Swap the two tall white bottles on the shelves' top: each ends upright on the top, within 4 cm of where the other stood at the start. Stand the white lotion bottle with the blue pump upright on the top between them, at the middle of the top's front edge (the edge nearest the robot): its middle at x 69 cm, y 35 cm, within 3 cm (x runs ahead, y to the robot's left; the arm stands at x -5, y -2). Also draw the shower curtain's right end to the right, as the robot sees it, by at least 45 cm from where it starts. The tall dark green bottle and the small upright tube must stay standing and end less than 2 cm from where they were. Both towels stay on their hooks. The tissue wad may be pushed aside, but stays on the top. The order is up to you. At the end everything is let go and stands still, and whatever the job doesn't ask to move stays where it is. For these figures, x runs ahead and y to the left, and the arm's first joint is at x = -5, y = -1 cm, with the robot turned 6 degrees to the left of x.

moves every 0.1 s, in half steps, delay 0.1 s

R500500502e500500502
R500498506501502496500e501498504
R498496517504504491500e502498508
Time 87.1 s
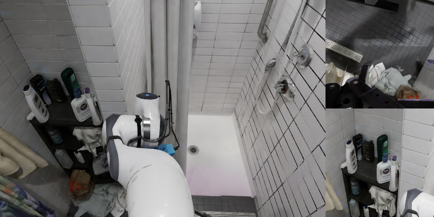C545 R477696351490596475411480460089e501598253

R497492528508506483500e505496513
R496488542512508476500e507494521
R492480556515510469500e507490529
R484474568520514466500e505488536
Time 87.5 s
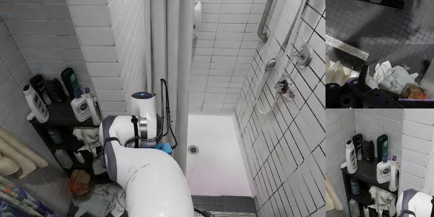C545 R477695353495598479409487462089e502598254

R477468578524516465500e505486542
R465462588530516465500e502486547
R453456592535516466500e500484549
R438450596542518469500e496484550
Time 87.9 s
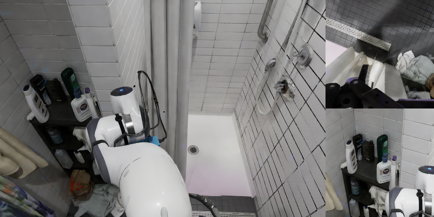C545 R473691363509599491405506468089e504596258

R424444598546518472500e493484553
R407438596550518477500e489486554
R389432592554516484500e487486553
R373428586556514492500e483486554
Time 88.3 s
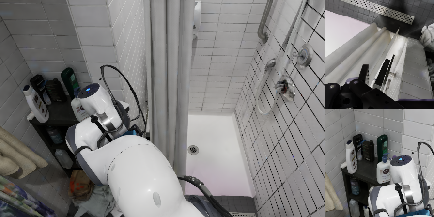C545 R462683376522597513405525479089e504595264

R359426579555512498500e480488552
R348424568555510505500e476488552
R338422554554508511500e473490548
R333422541552506516500e470490545
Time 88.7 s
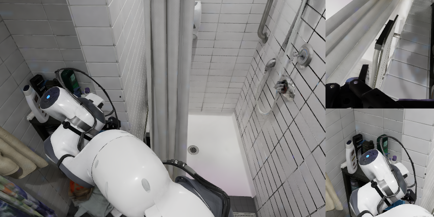C545 R441673386523589539405529492089e502593270

R331424527549502521500e471492540
R334426514545500524500e470494537
R340430504540498527500e469494533
R350436493536498526500e470496528
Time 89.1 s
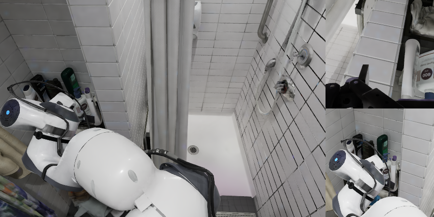C545 R416662388514579560402519498089e500592275

R363442488531498525500e471496524
R379450486525496525500e472496521
R397458485520496522500e476498519
R421466489515496517500e479498516
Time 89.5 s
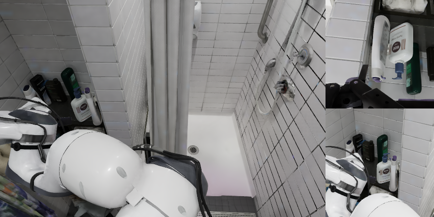C545 R396654385503570571400506498089e497592277

R446476497511498512500e482498511
R466484503508500506500e485498508
R481490507505500503500
R487492507
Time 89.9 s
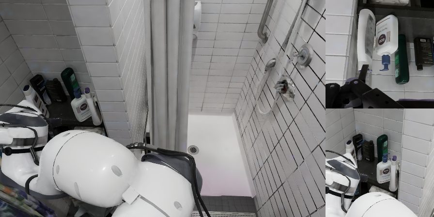C545 R389651383498567574400500497089e496592278

R490492509
R489494507
R489494507
R491496506
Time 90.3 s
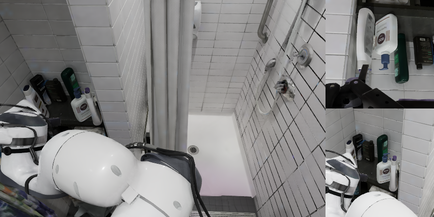C545 R389651383497567574400500497089e495592278

R493498504
R495498503
hold
hold
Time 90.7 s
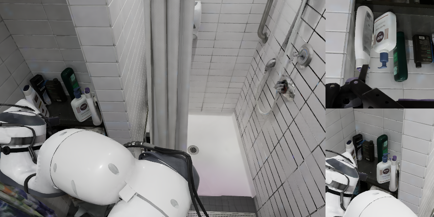C545 R387650384497566575400500497089e494592279

hold
hold
hold
R492502508502498500477
R482504517504496499477
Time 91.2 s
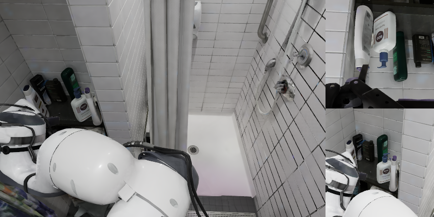C545 R387650384497566575400500497088e494592279

R457508540506492500479
R437512561506490500489
R418518589509486502500
R404522609509484502500
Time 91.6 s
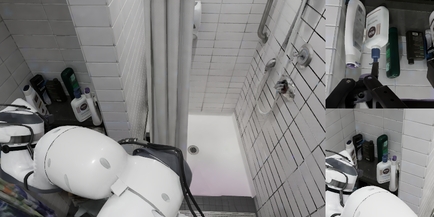C545 R381651388493563577400500492066e490592282

R395524622511484501500
R390524627511484501500
R384522629511482501500
R382520627511482501500
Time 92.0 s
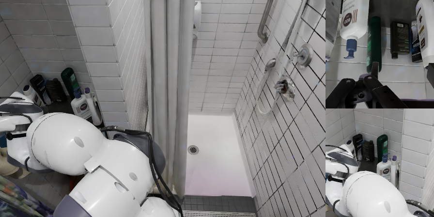C545 R367654402486559579402499483066e476594292

R379516626513480501500
R379514624513480501500
R385512616513480501500
R393510606513482501500
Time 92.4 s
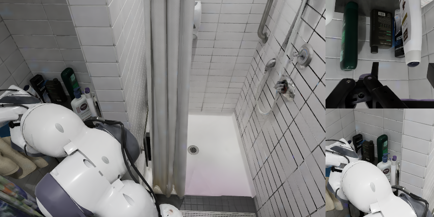C545 R350658418477555580404498474066e462600304

R415506588512486499500
R435504570510490499500
R459498550508492498500
R477492533506494499500
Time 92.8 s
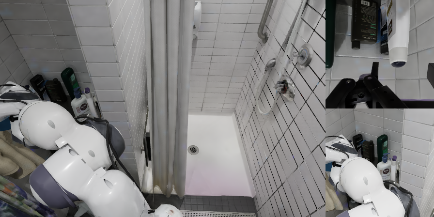C545 R338661428472552581405498468066e452608312

R491488523504496499500
R500488516
R503490514
R505492513
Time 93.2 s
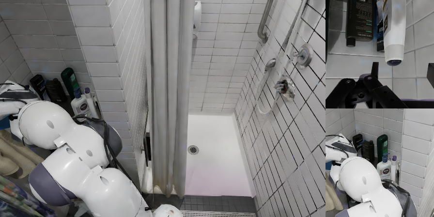C545 R336660430471551581406498467066e450610314

R505496511
R502498508
hold
hold
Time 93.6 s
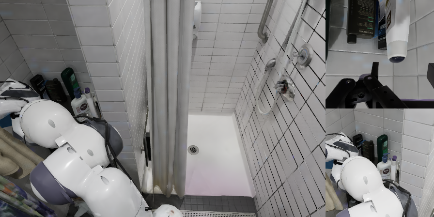C545 R337659432471550581406500466066e450610315

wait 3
R499506511
R498514523
R486528551
R473540573
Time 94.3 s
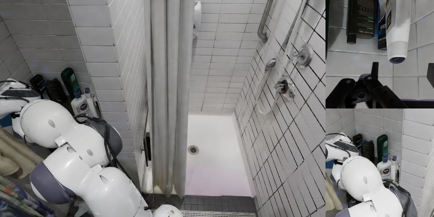C545 R336660433471550581406500466066e449612316

R467546581
R463548580500502500500
R464542569
R467532558
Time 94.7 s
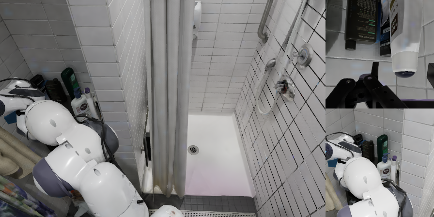C545 R334667443472551581406500467066e445619322

R475516539
R483504523
R491498513499500502488
R495496505499500502488
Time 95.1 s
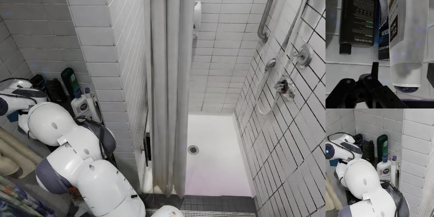C545 R331670449472550582406501467065e441626327

R497498503498500500479
R499500502498500500488
R499502502498500500489
R500504502
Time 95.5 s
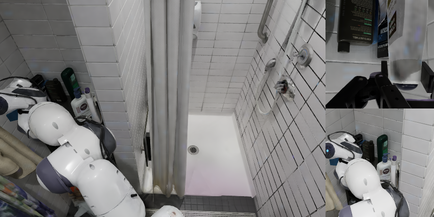C545 R330670450471550582406500466044e441627327

R500504502498502500471
R500504500498502500471
R500502502498502500473
R500504502498502499481
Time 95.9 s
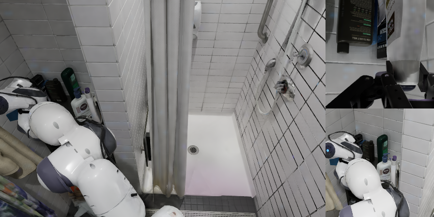C545 R330670450471550581406499466033e441627328

R502498501500502498481
R502492500500502498481
R502484500
R502476500
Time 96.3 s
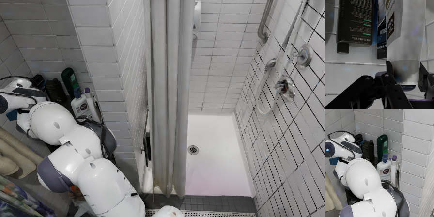C545 R330670450471551581406500467033e441628328

R502476501
R500476502
R500476502
R500476502
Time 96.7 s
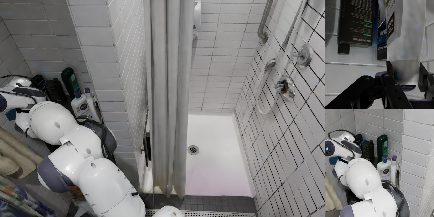C545 R330670450472552580406500467033e441628328

R500476502
R500476502
R500478502
R500482500
R502488500
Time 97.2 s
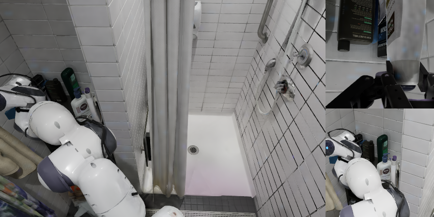C545 R330668450472551581406500467033e441628328

R501494498
R503498497
R503500497
R503500497
R503500497
R503500497
R503500497
R503500497
R503500497
R503500497
R513496501
R520494505
R541490516500504500490
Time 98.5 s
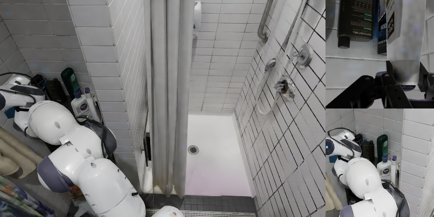C545 R330666450472551581406500467033e441627328

R558486524500508500490
R563488529500508500490
R563490527500508500490
R557498522500508502490
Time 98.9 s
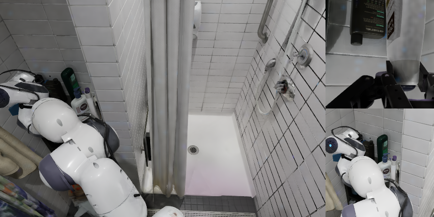C545 R337664454474551582405500470033e444625328

R552506520500508502490
R556514519500510502490
R563518519501512504490
R558516516501510504490
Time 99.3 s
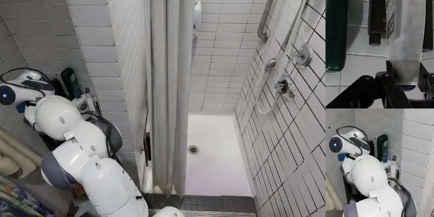C545 R345665457479552583403501475033e446622328

R551512512501508504490
R531512507501504504490
R515514500
R504510499
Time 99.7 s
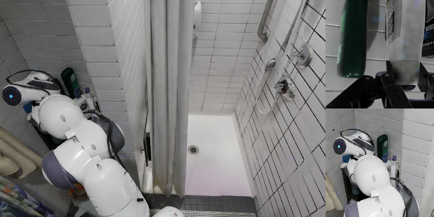C545 R352668459483552584402502479033e448620327

R500506500501498506490
R498500500503498505490
R496496501503498505490
R496496501503498505490
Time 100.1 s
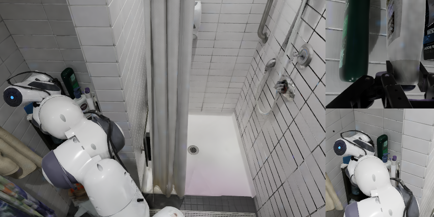C545 R353669459484553584402502480033e448620327

R496496501503498505490
hold
hold
hold
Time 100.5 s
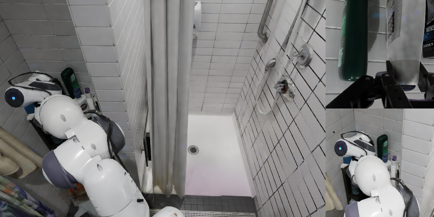C545 R352669459482551584402500479033e448620327

hold
hold
hold
hold
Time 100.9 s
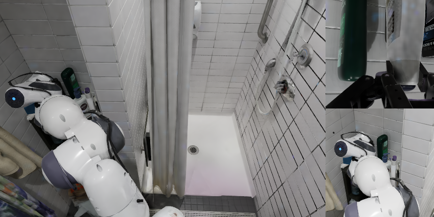C545 R352669459482551584402500479033e448620327

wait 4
R500504502
R500508502
R500510502
R498510500
R498508500500500500533
R496506501500500502533
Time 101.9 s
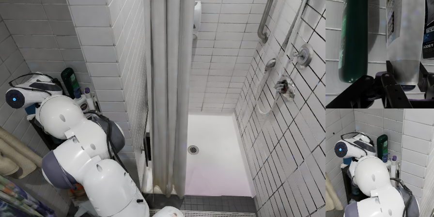C545 R352670459482551584402500479033e448620327

R496504501500500502533
R497506503498500500524
R499508490498500500516
R501508479498500499507
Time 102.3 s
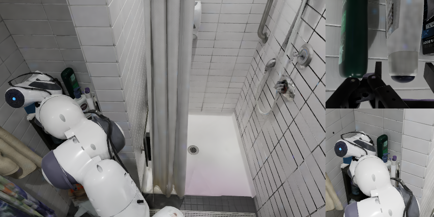C545 R352667459482550585402500479062e448619326

R508498459
R518488440498504499500
R539488426496516499491
R560494419493526498491
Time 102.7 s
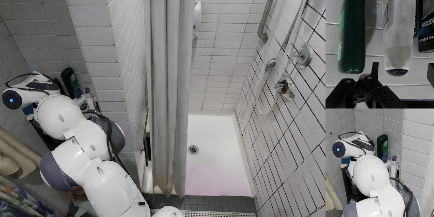C545 R352665455481549585402499479065e449616323

R586508418493538498492
R605520419493544498500
R621530424493548498500
R628534426491550498500
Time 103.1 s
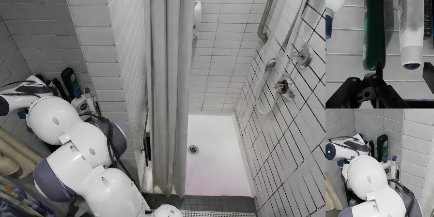C545 R362663445496550586400498496056e453609315

R619532434493546498500
R608528437493540498500
R582524450493532498500
R562522459493524498500
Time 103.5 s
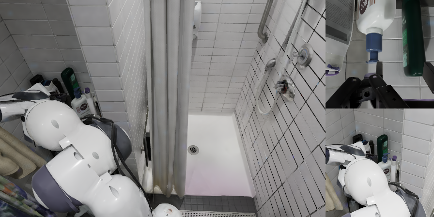C545 R378665437515552584402498518056e457603308

R536518472493516498500
R520518480494510500500
R511518485494506500500
R507518486494506500500
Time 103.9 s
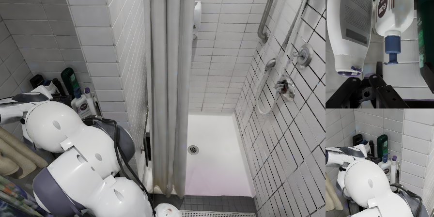C545 R384666434520552583403498524056e460602306

R505518486495504497500
R503516487495504497500
R501514489496504499500
R500510494
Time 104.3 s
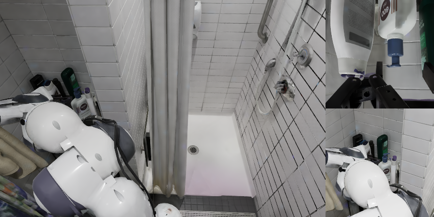C545 R384667433521553582403499526056e460602306

R500504498
hold
hold
hold
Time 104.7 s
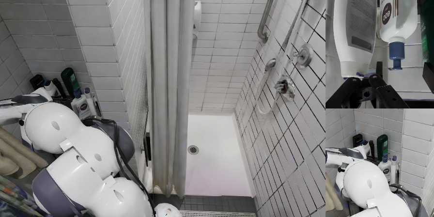C545 R385668432522554581404499527056e459602306

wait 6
R499506513
R502514522
R507528544
R511538565
R510544580
R506546587
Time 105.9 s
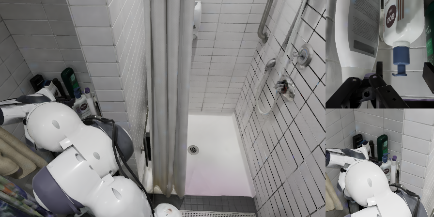C545 R387672436524554580404500528056e458603308

R502540582
R498534573
R493526562504496501500
R493520553504496501500
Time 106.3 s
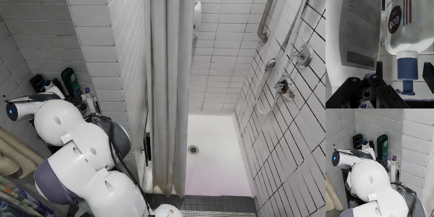C545 R390678446525555580404501529056e455607313

R490510542504494501500
R488504532504494501500
R488498524504494501492
R488496519504494501492
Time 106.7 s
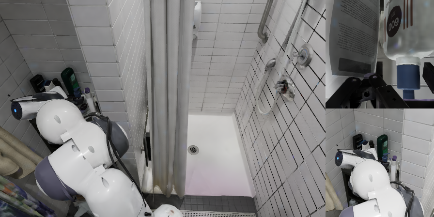C545 R391681449525555580404501529056e453609316

R490496519502494501485
R490498519502494501492
R494498516502496501494
R497500513
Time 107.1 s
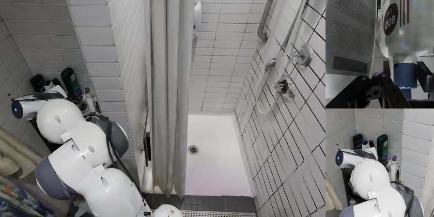C545 R390680451524554580404500528040e453609316

R496500509502498500473
R496500507502498500473
R498500507502498500475
R501502506502498500483
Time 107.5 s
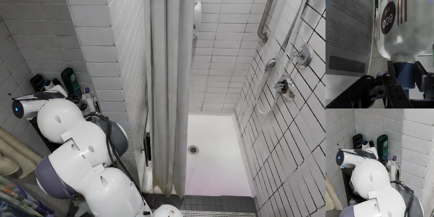C545 R389681452523554581404500527031e453610317

R501496504502500500483
R503490503502500500483
R502482501
R502474501
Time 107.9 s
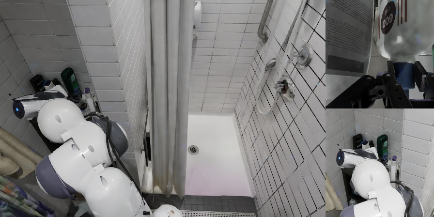C545 R389681452523554581404500527031e453610317

R502474501
R500474500
R500474498
R500476498
R500476498
R500476498
R500478498
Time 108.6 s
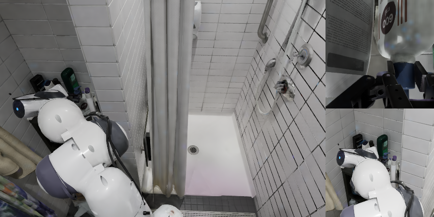C545 R389680453523553581404500527031e453610317

R501482496
R505490495
R506494492
R506498492
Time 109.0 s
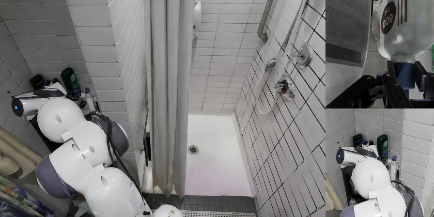C545 R389677453522553582403500526031e453610317

R506502492
R504504493
R502506491
R502506491
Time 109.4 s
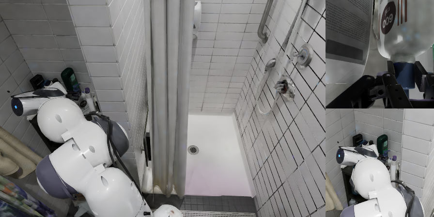C545 R389677453523553582404500527031e453610317

R500504492
R500504494
R501500496
hold
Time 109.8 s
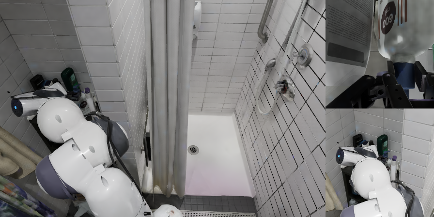C545 R389677452523553582404500527031e453610317

hold
hold
hold
hold
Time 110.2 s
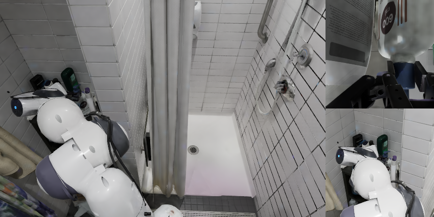C545 R389677452523553581404500527031e453609316

hold
R492502500
R483504498
R466504503500498500490
R451504509500496500490
R440502517500494500490
R433502528502494500490
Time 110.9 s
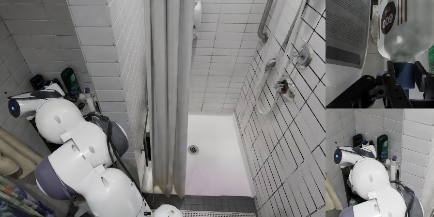C545 R386678450522554581403500526031e453610316

R438504532
R444508533504496499490
R460514531
R472518526
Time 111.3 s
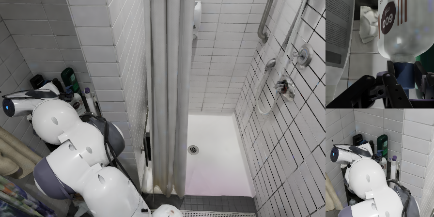C545 R380678451519555582403500523030e450612318

R479514524
R483510523
R483504521
R485502520
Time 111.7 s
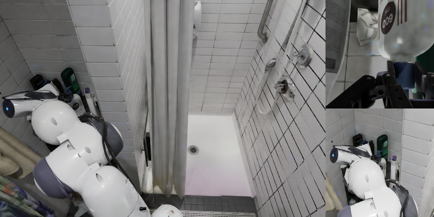C545 R379679452519555582403501523030e449614319

R485502520
R485502520
R486504518
R491504515
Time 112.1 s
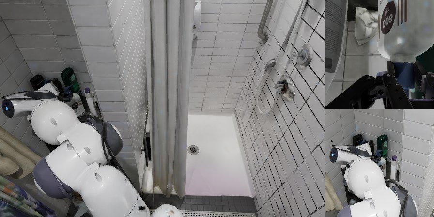C545 R377679453519554582403500523030e448614319

R497502511
R502498508
R503496505
R504496501
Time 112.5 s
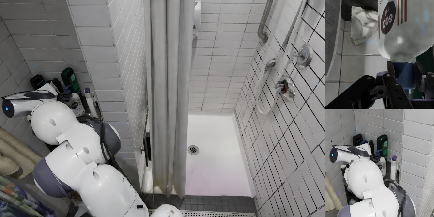C545 R376680454519553582403500523030e447616321

R503498497
R501500496
R501500496
R501500496
R501500496
R501500496
R501500496
R501500496
R501500496
R501504496
R501506496
R501508496
R501510496
R501510496500500500533
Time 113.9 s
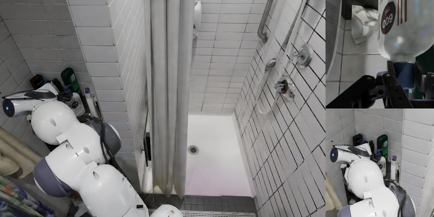C545 R376680455519553582403500523030e447616321

R501508496500500502533
R499506496500500502533
R499508496500500502524
R497506486500500500515
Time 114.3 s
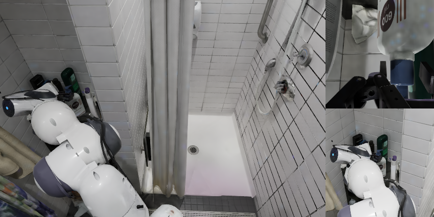C545 R377679455519553582403500523052e447616320

R495502474498500500507
R495492458
R498484445
R525480430502498500494
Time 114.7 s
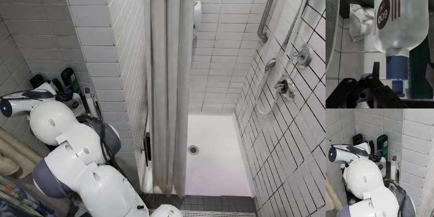C545 R375677453518553583402499522063e448615319

R550478419506494499493
R586478408509490496494
R612476397510484498500
R626476389510480499500
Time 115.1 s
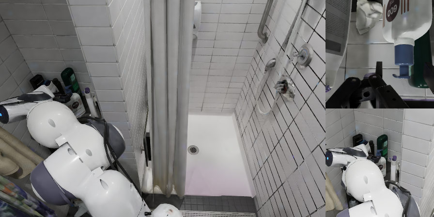C545 R379672444517548586402500519057e454607312

R633474383508478500500
R627478385506478500500
R616482390507480502500
R591490411505482503500
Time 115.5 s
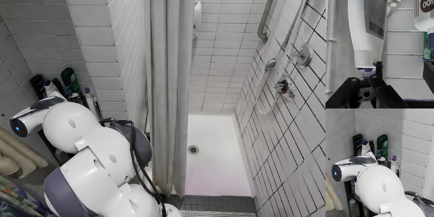C545 R396665433510542590401501510057e471596301

R569498431503486503500
R542506454499490502500
R522512474499494502500
R509514485
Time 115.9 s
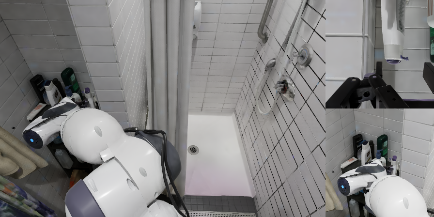C545 R406662424504539592400500505057e484592292

R502514493
R501512498
R500510498
R500508500
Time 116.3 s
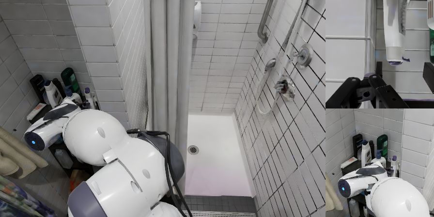C545 R406663422504540592400500504057e485592292

R502504500
hold
hold
hold
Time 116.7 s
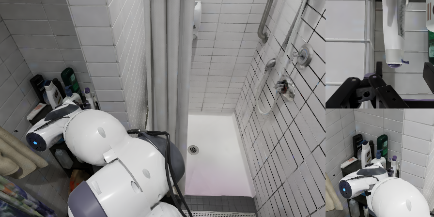C545 R406664422503540592400499503057e485592292

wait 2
R502506514
R501512529
R502526555
R499538579500504498500
R492540589
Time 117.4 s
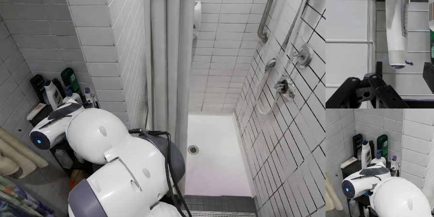C545 R408665425502540592400499503057e484593293

R484538591
R478532582
R478526574
R479522565
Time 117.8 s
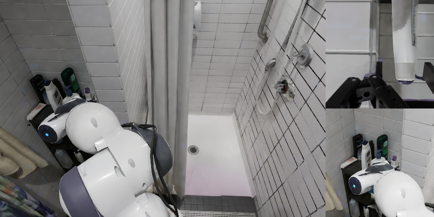C545 R410670434504541591400500505057e478594299

R482518560
R488514551
R490510542
R489506532
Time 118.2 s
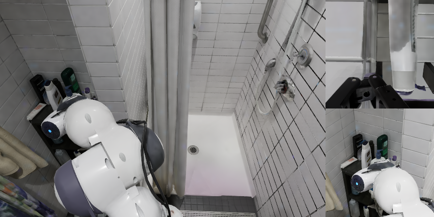C545 R408673440504541591400500504056e474596302

R490504525
R489502521502500500494
R488502519502500500494
R490504517502500500495
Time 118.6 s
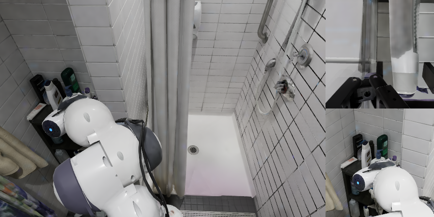C545 R408673442504540591400500505053e473596304

R491504513
R494504508500500500463
R497502505500500500463
R499500502500500500465
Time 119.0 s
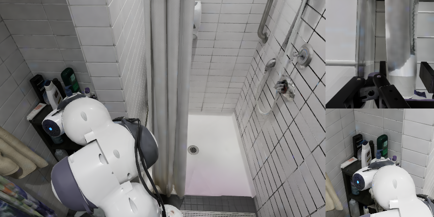C545 R407673444504540592400500505044e471597305

R502498500500500500475
R501494498500500500479
R501488498500500500479
R501480498500500500479
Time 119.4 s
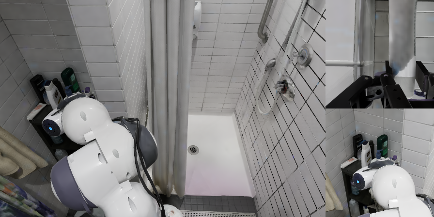C545 R407673444504540592400500504035e471598305

R501472498
R503472497
R505474497
R507480494
R507482494
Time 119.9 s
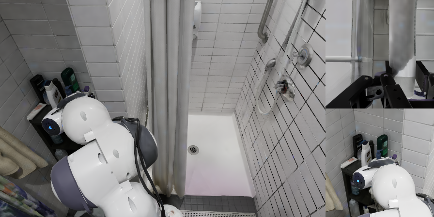C545 R406672445504539592400499504035e471598305

R506482492
R506482492
R506484492
R506486492
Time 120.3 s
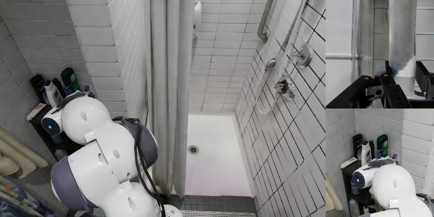C545 R406671445504539592400500504035e471597305

R504492493
R505500495
R505506495
R505508495
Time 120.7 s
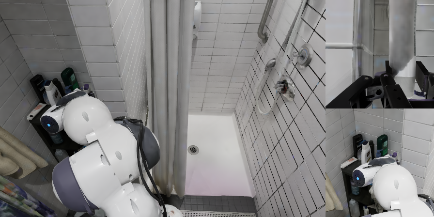C545 R407669444504539592400500504035e472597304

R503506495
R503502497
hold
hold
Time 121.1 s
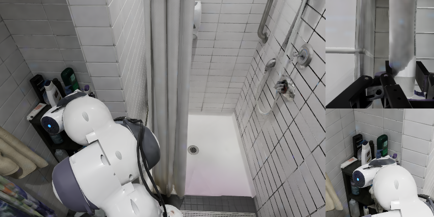C545 R407670444504540592400500504035e472597304

hold
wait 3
R492498494
R486496485
R469490469500498500490
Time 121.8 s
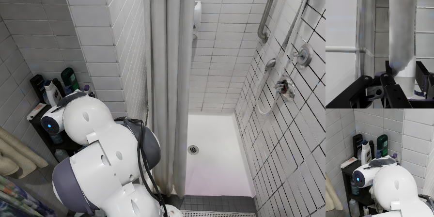C545 R407670444504540592400500504035e473597304

R455486454500496500490
R434482436500492500490
R421480425502492500490
R404484421501490498490
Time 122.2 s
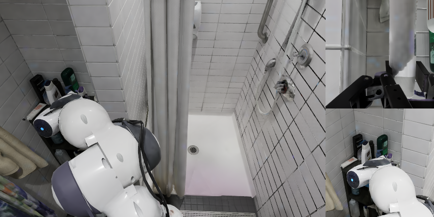C545 R400668438501540592400499502035e473596302

R393490420501488498490
R384496433500486498490
R380500444500486498490
R372500467501484498490
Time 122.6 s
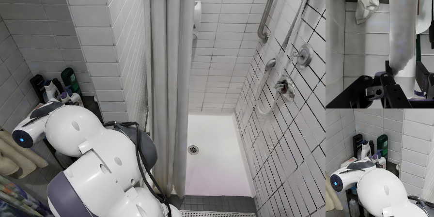C545 R384667425495541591400499495035e472596299

R360498486501484498490
R353502513503484497490
R347506533502484500490
R349510555502484500490
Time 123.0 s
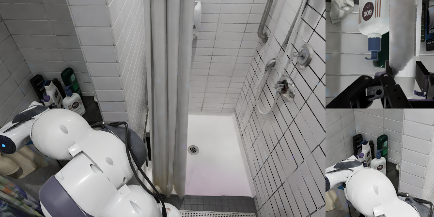C545 R368665420488541591401499487035e466598300

R349512572502482500490
R354514593502482500490
R361514610500484500490
R375520623500486500490
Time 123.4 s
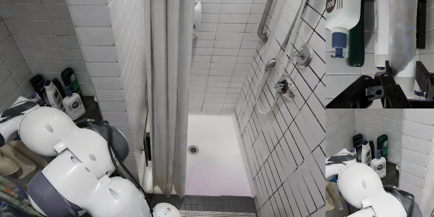C545 R351665427482541590402500481035e455604307

R386526628502486501490
R400530618502488501490
R414534607502488501490
R429530584503490503490
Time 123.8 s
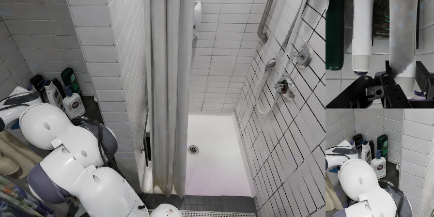C545 R340667442480541589403501477035e445615318

R439524567503492503490
R450524546503492503490
R457524527501494504490
R465522517501494504490
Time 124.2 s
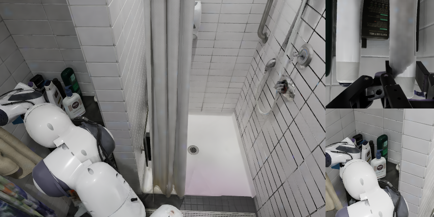C545 R336670450479541589403501476035e441624324

R470518512500494502490
R473516509500494502490
R475514508500494502490
R477514508500494502490
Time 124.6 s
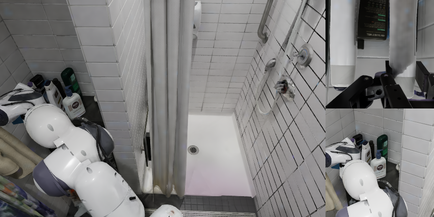C545 R335671451478540589403500476035e440626325

R477516508500494502490
R479516507
R485512508
R491504504
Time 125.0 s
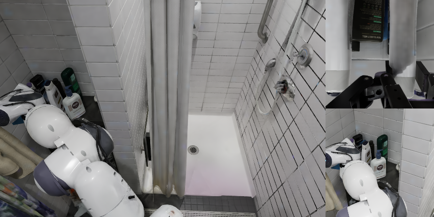C545 R333672451476540588403500474035e439628326

R497498503
R500494498
R501496498
R503498495
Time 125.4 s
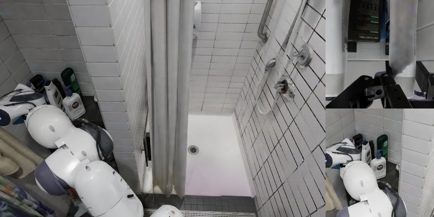C545 R331673452475540588404500473035e439629327

R503500497
R503500497
R503500497
R503500497
R503500497
R503500497
R503504497
R503506497
R503510497
R503512497
R503512497500500500533
R503510497500500500533
R503506497500500500533
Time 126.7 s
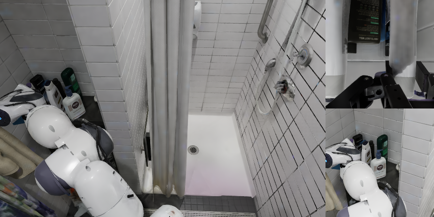C545 R332673452475540588404500473035e439629327

R503506497500500500532
R505500488500500500523
R509496477500500500514
R513490464500500500505
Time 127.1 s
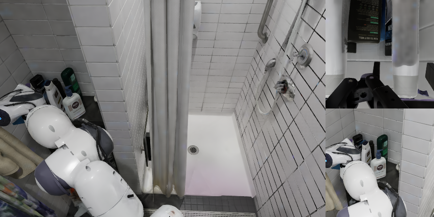C545 R331673452475540588404500473065e439629327

R520488449
R536480447496506499489
R553472449493510498489
R585462453487520497490
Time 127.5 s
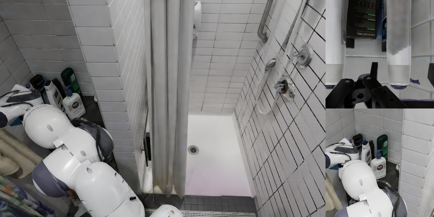C545 R332669447474540588404500472063e441624324

R610456455483530496500
R617462456478534495500
R612470455478534493500
R591486460480526495500
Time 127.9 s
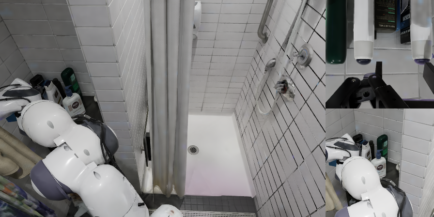C545 R343660444484545588401498484057e446615319

R573500469484520494500
R552512476488514495500
R535520483491510496500
R524520488493508496500
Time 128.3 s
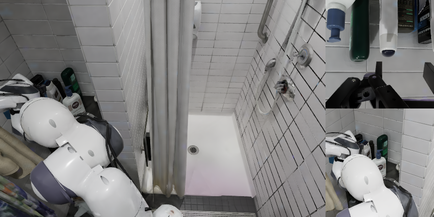C545 R351657441492549587400499492057e451610315

R520520489493506498500
R518516489493506498500
R516514492495506497500
R515510492495504497500
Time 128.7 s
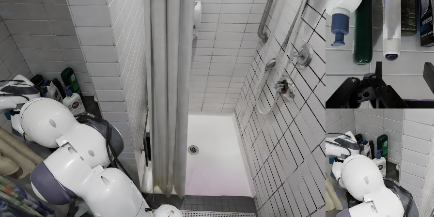C545 R353658440494551586400499493057e451610314

R509506494
R505502497
hold
hold
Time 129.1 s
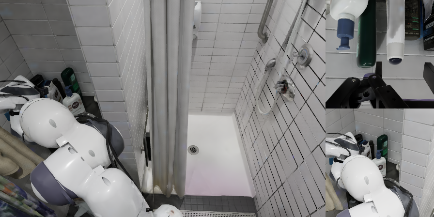C545 R354659439495552585400500495057e451609314

hold
hold
R498508515500500500505
R497514530500500500505
R496530559
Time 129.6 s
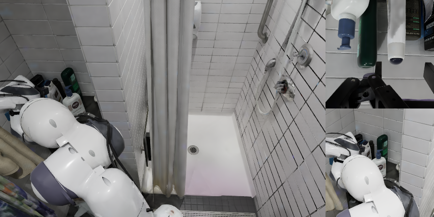C545 R355659439496553585400500495060e451609314

R491544585
R480550598
R470550601503496503500
R463542590505496505500
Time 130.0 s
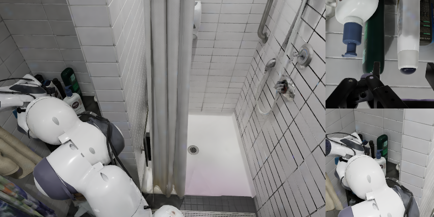C545 R358665447498554584400502497062e450613318

R462532578505496505500
R463518557505496505500
R465506540505494503500
R468500529505494503489
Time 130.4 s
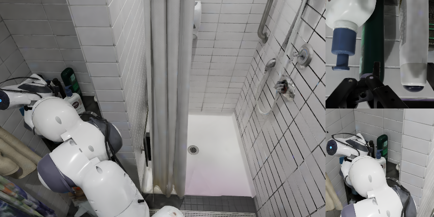C545 R357670456498554584400501497062e447619324

R471498524505494503489
R474498521505496503481
R476500521505496503490
R480502520503496503490
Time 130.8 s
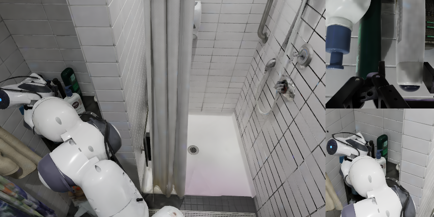C545 R355670457497554584400501496046e446621325

R487502516
R495500512502498501472
R498498507502500500472
R500496500502500500473
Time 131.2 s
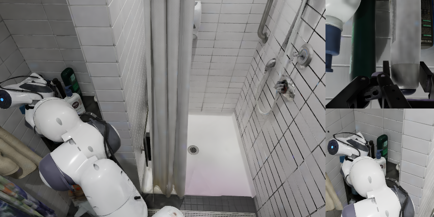C545 R353671459495553585400500495036e445623327

R500498498500500500482
R501492496500500500482
R501486496500500500482
R501478496
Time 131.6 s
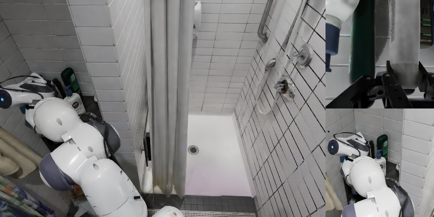C545 R353671460495552585400500495032e444624327

R501470498
R501470498
R503470497
R503474497
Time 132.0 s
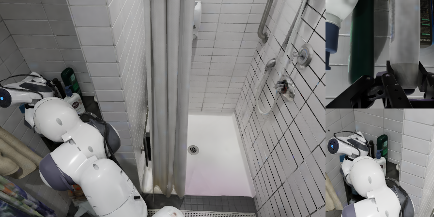C545 R353670460495553585400499494032e444624327

R505476497
R505478497
R505478497
R505478497
R507484496
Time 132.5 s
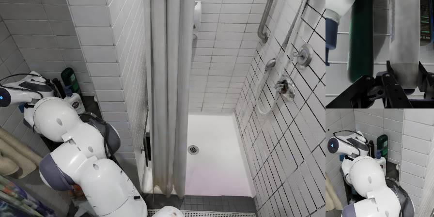C545 R352669460494552585400499494032e444624327

R507488496
R507494494
R505500495
R503504495
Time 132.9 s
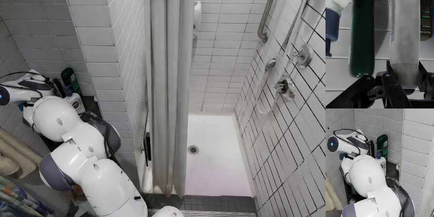C545 R353667460495552585400499494032e445623327

R500506494
R501506496
R501504496
R503504497
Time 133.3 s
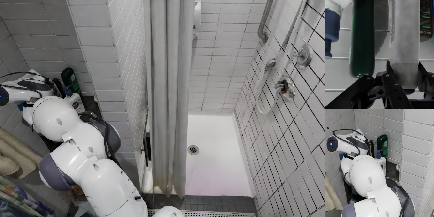C545 R353667460495552585400499495032e445623327

R503502497
hold
hold
hold
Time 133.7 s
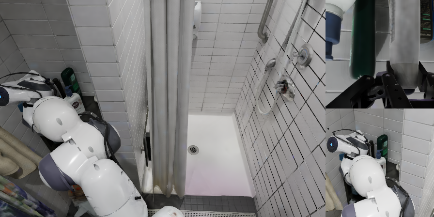C545 R353667459495553585400500495032e445623327

hold
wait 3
R500498492500502500490
R499498480
R503492456502506500490
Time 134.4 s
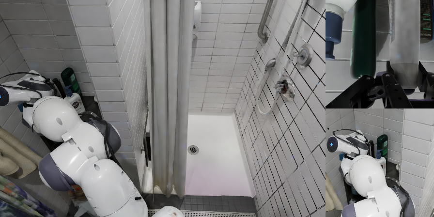C545 R353667459495553585400500495032e445622326

R508486434502510500490
R517480405502516500490
R528478385502520500490
R547482377502524500490
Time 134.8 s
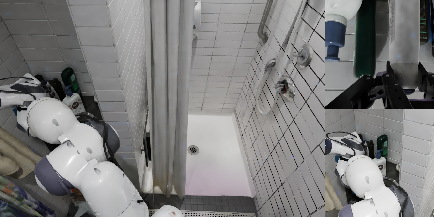C545 R353666450499553585400500498032e446617321

R564488378502526501490
R583494398502526501490
R595496418502526501490
R607496450504526499490
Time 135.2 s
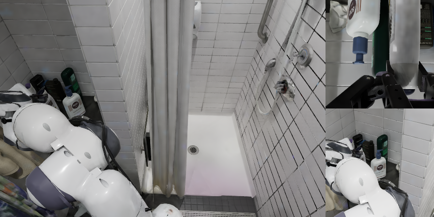C545 R359665433508554584400500510032e450609311

R612496471504526499490
R622496502504526501490
R628494523504526501490
R631494551504526501490
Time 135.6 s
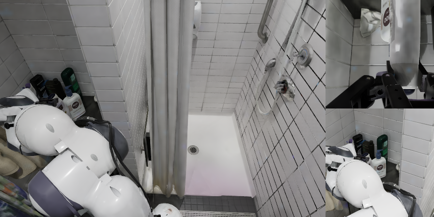C545 R375665428519554582402501522032e457603306

R630494572504528501490
R619498587504526501490
R609504594504524501490
R584510588504520501490
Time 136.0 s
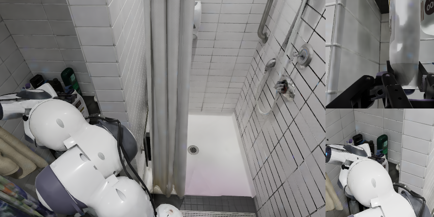C545 R395665437530553579406501535032e461601307

R563516583503516503490
R533518572503510503490
R512514565503508505490
R494512551505504505490
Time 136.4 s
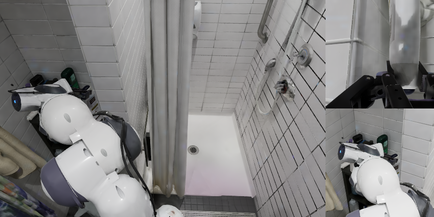C545 R408668446537553576409502542032e462602310

R485512539505502505490
R481508532
R481502530
R483496529
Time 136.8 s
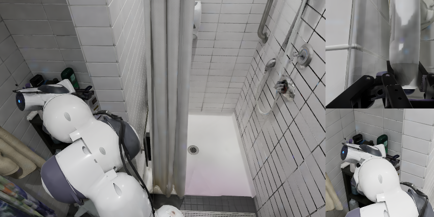C545 R409670448538553576410502543032e461603312

R483494529
R483494529
R483494529
R484496527
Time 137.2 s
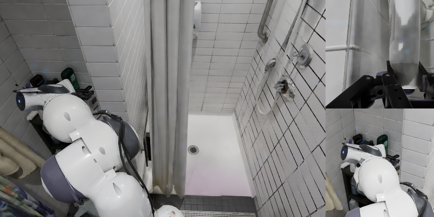C545 R408670449537553576410501543032e460604312

R488498519
R492498510
R494498501
R497498497
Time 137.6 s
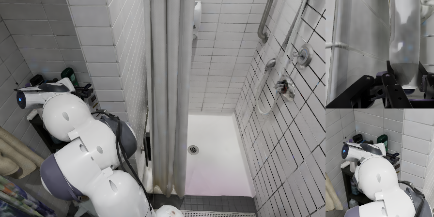C545 R407670452537552577410499543032e459605314

R500498494
R505498495
R505500495
R507500494
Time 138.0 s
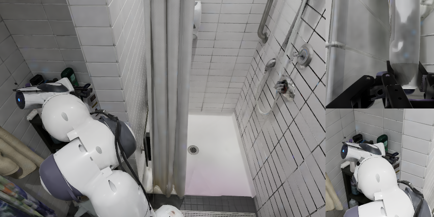C545 R406670452537552577410499543032e458606314

R505500495
R505500495
R505500495
R505500495
R505504495
R505506495
R505508495
R505510495
R503510495498500500533
R503508495498500500533
R501506496498500500533
R501508496498500500525
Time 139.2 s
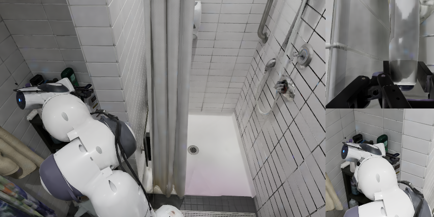C545 R406670452537552577410499543044e458605314

R496506484498500499516
R491500471498500499507
R474484447498496499500
R462468425496492499500
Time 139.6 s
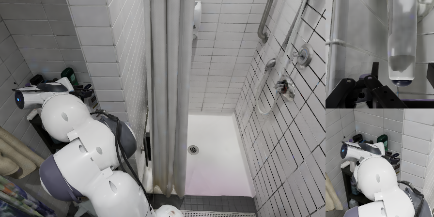C545 R405668451536551578410499543065e459605313

R451464422494478500500
R446468427490466501500
R442482445487446499500
R436496461485430500500
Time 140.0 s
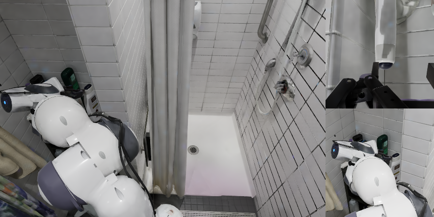C545 R396662442527553581405498533065e462601308

R439512470483420498500
R443520478485414498500
R452528481484416496500
R458532482486418495500
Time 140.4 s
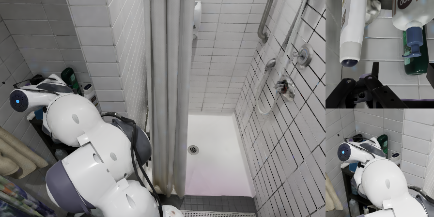C545 R385661439494558581400499494065e468598306

R470532481490428494500
R477532481492438494500
R484530479495450495500
R491530480497456495500
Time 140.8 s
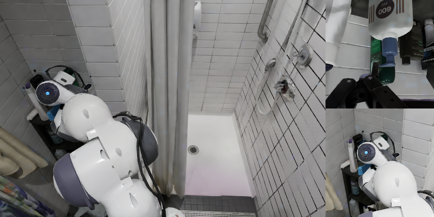C545 R380664437468563570409498460065e471598307

R499528480499462496500
R507526480499466496500
R517524477499468496500
R525520475501470496500
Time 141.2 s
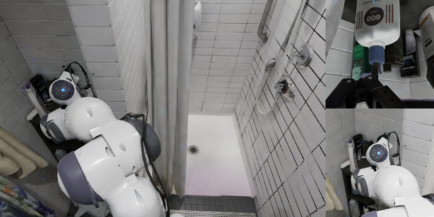C545 R379668434456565561418498443065e473598308

R538518470500472494500
R548516463500474494500
R574514450500478494500
R593512437498482492500
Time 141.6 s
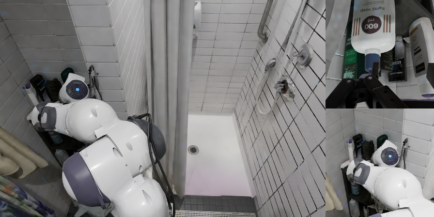C545 R383670431448566555426498432065e476597306

R627502424498490492500
R653492413498496490500
R675480408498506492500
R689472406498512492500
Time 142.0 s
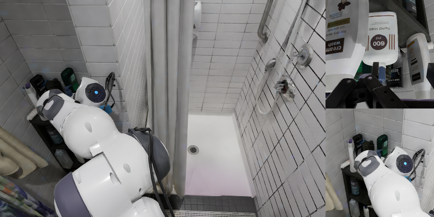C545 R399672423447568551430498429065e478594292

R695468409499518494500
R694466411497522495500
R693464416497524497500
R691464422497526497500
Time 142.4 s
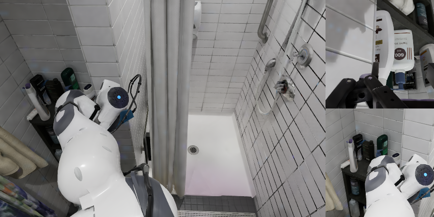C545 R427666413453569555424500435065e479594269

R693464432495530497500
R693466440495530497500
R692466451496532499500
R692468459498532499500
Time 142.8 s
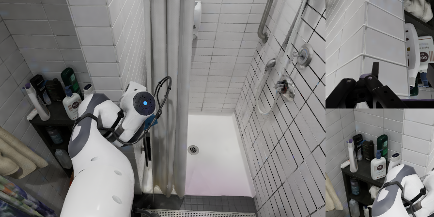C545 R455660406461569561416500446065e480598251

R691470472498530499500
R690472482498530500500
R689476497500530502500
R691478511502530501500
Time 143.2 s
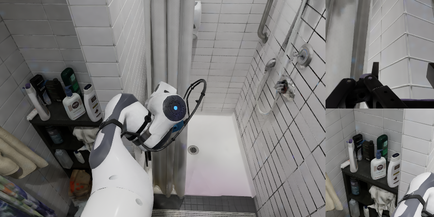C545 R484654403470568567408500460065e480602244

R687486529504526501500
R688490549508524500500
R672498567510522499500
R655508580512520499500
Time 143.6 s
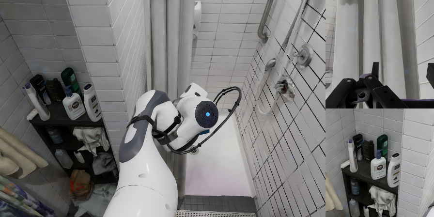C545 R510652404478564574404498473065e483600246

R613512578510514499500
R582512572510510499500
R551506555505506497500
R531498540503504497500
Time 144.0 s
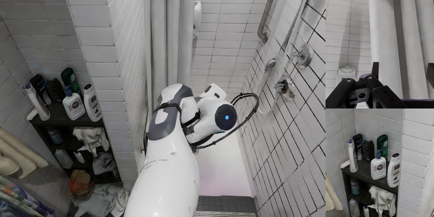C545 R526654411483560578402498480065e490596255

R520492528
R516490521
R515492517
R515494517
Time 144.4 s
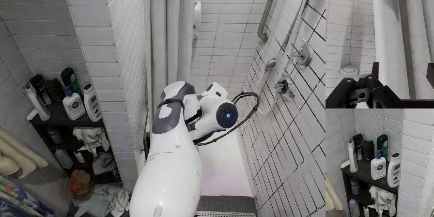C545 R528654413483560578402498481065e491595259

R512496515
R509498512
R506500507
R503500503
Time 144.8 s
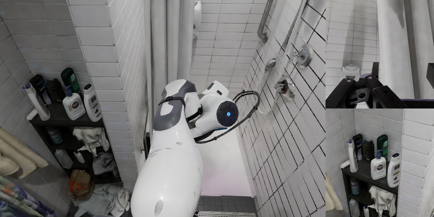C545 R529653415484559579402499481065e492595260

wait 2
R497500497
R497500497
R499500496
R499500496
R499500496
R497500497
R497500497
R496506507
R494514516
R491530537
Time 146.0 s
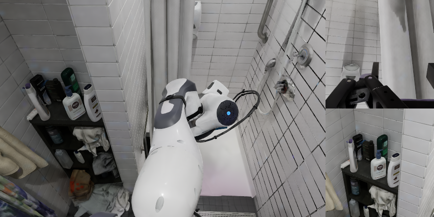C545 R529653416484559579402499481065e492594262

R492548556
R491558568
R495558578
R498552579
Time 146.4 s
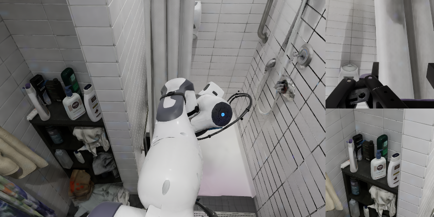C545 R526659421484558580402498481065e495593267

R501546578
R503538569
R505532561
R507520544
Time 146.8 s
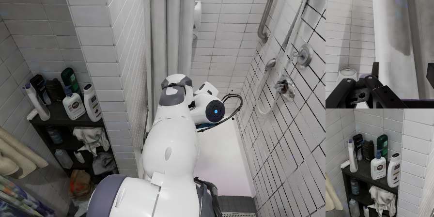C545 R525666430484559579402498481065e496592278

R508510531
R507504521501500498486
R506500515501500498486
R505500511500500498473
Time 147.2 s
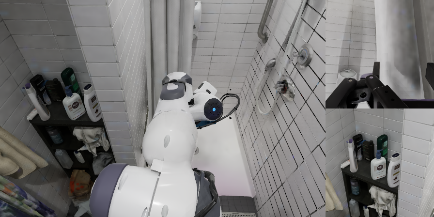C545 R525668433484559579402499481058e496592283

R505500511500500498482
R505502511500500500460
R505502511500500500466
R505504511500500500475
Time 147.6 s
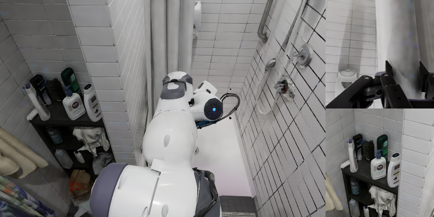C545 R525668434484559579402499481030e496592283

R502504510500500500484
R510504506500500500494
R521504501
R547504496498504500500
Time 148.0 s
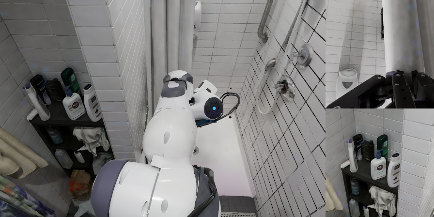C545 R526668435485559579402500481011e496592285

R566504493
R595504490498506500500
R617504489498508500500
R639502487498510500500
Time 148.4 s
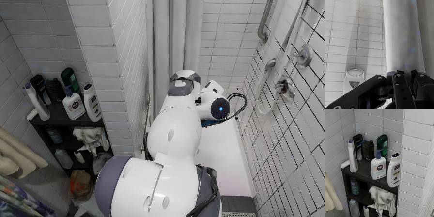C545 R535668435487558580401500484010e497592287

R651502486498510500500
R660502486498510500500
R660502488496510501500
R661502490496510501500
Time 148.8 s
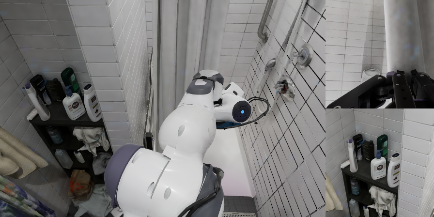C545 R556668433492558581401500490010e500593292

R661502492496512501500
R661502492496512501500
R663502493498512500500
R666502495498514500500
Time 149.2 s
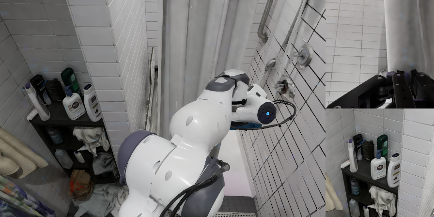C545 R578668431496559581400500495010e502594300

R668502496498514500500
R668502496498514500500
R669502498499514502500
R669502498499514502500
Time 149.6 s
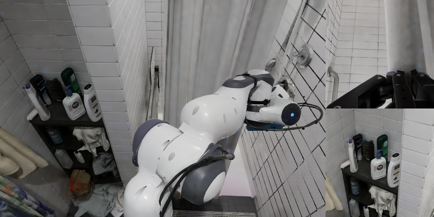C545 R600668429501559581400501501010e507599311

R671502498499514502500
R671502498499514504500
R670502496499516504500
R666502497500516506500
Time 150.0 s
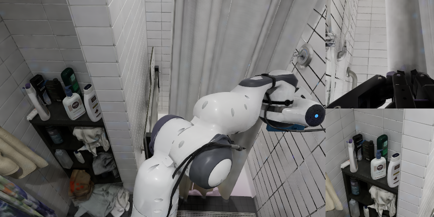C545 R623668428506559581400502506010e516606322

R660502496500514506500
R642502497500512506500
R625502497500512508500
R597502500500510508500
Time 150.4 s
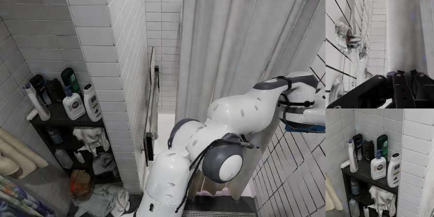C545 R643668427511559580401503511010e527616328

R576502499502508508500
R549502498502506508500
R532502496502506508500
R521502493502504510500
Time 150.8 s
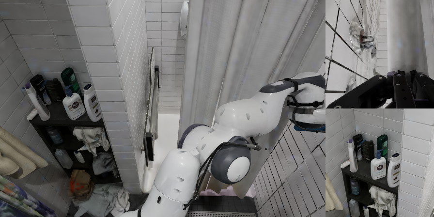C545 R653668428513559580401504514009e534623331

R516502490502504510500
R513502486502504510500
R513502484502504510500
R511502485500504508500
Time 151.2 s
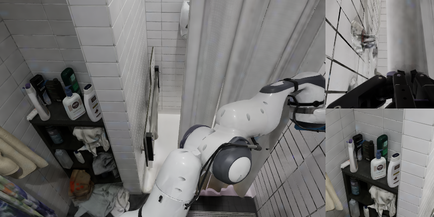C545 R654668429513559580401503515010e535624331

R507502488500502506500
R502502493
hold
R494502501
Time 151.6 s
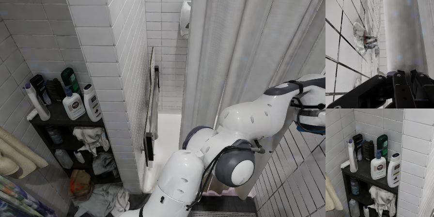C545 R656668427513558580401499516010e537625330

R495502503
R494502501
R496502501
R496502501
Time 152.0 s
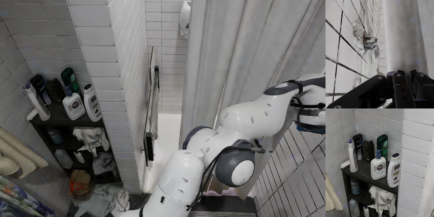C545 R655668427512559580401499516010e537625330

hold
hold
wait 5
R500502498500500500540
R500500498500500500540
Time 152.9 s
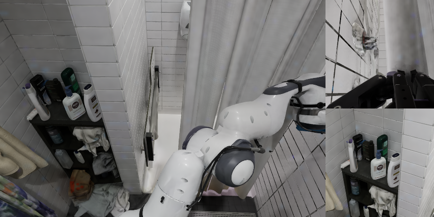C545 R655668428512559580401499516010e537625330

R498492486500500500540
R498482476500500500535
R493462448502500500526
R487440425502500501518
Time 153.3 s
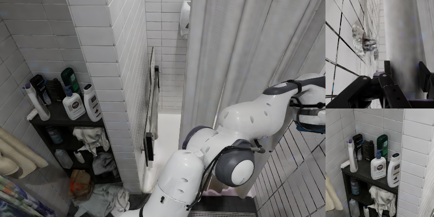C545 R655669427512560579401500516042e536624329

R480424406504500501540
R474416397504498501534
R469428413504498501533
R470444429504496501525
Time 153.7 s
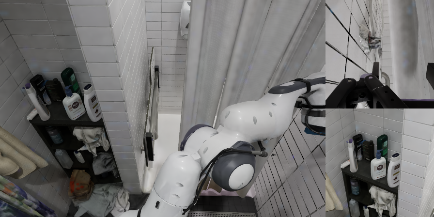C545 R656660415514561578402500518068e534618325

R472466456504496501516
R477484475504496499507
R482492488
R486494493
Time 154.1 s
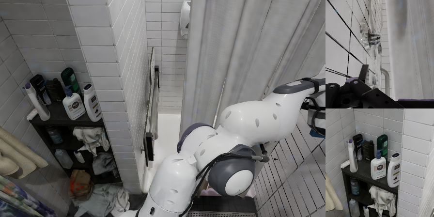C545 R654655409513560579402499518089e531613320

R488492495
R490488492
R494488491
R496488493
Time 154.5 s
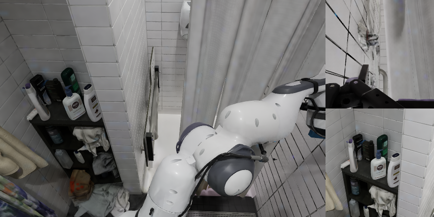C545 R652656409513560579401499516089e530612320

R497492497
hold
hold
R501502504
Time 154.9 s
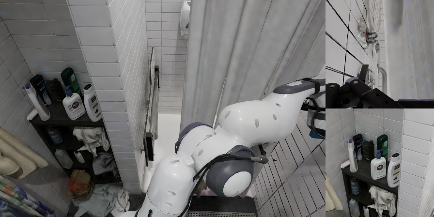C545 R652654408513559580401500516089e529611319

R503502503
R505500503
R504500501
R504500501
R504500501
R505500503
R503500503
R502502501
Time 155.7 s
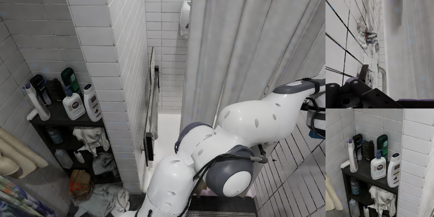C545 R652654408513559580401500516089e529611319

R502502501
R502502501
R502502501
hold
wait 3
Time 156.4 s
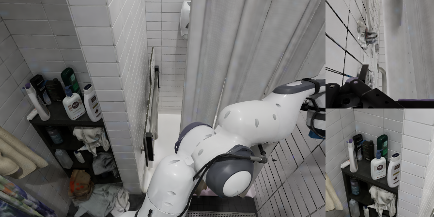C545 R652655408513559580401499516089e529611319

hold
hold
hold
hold
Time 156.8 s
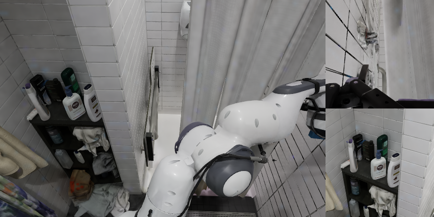C545 R652655408513559580401499516089e529611319

done
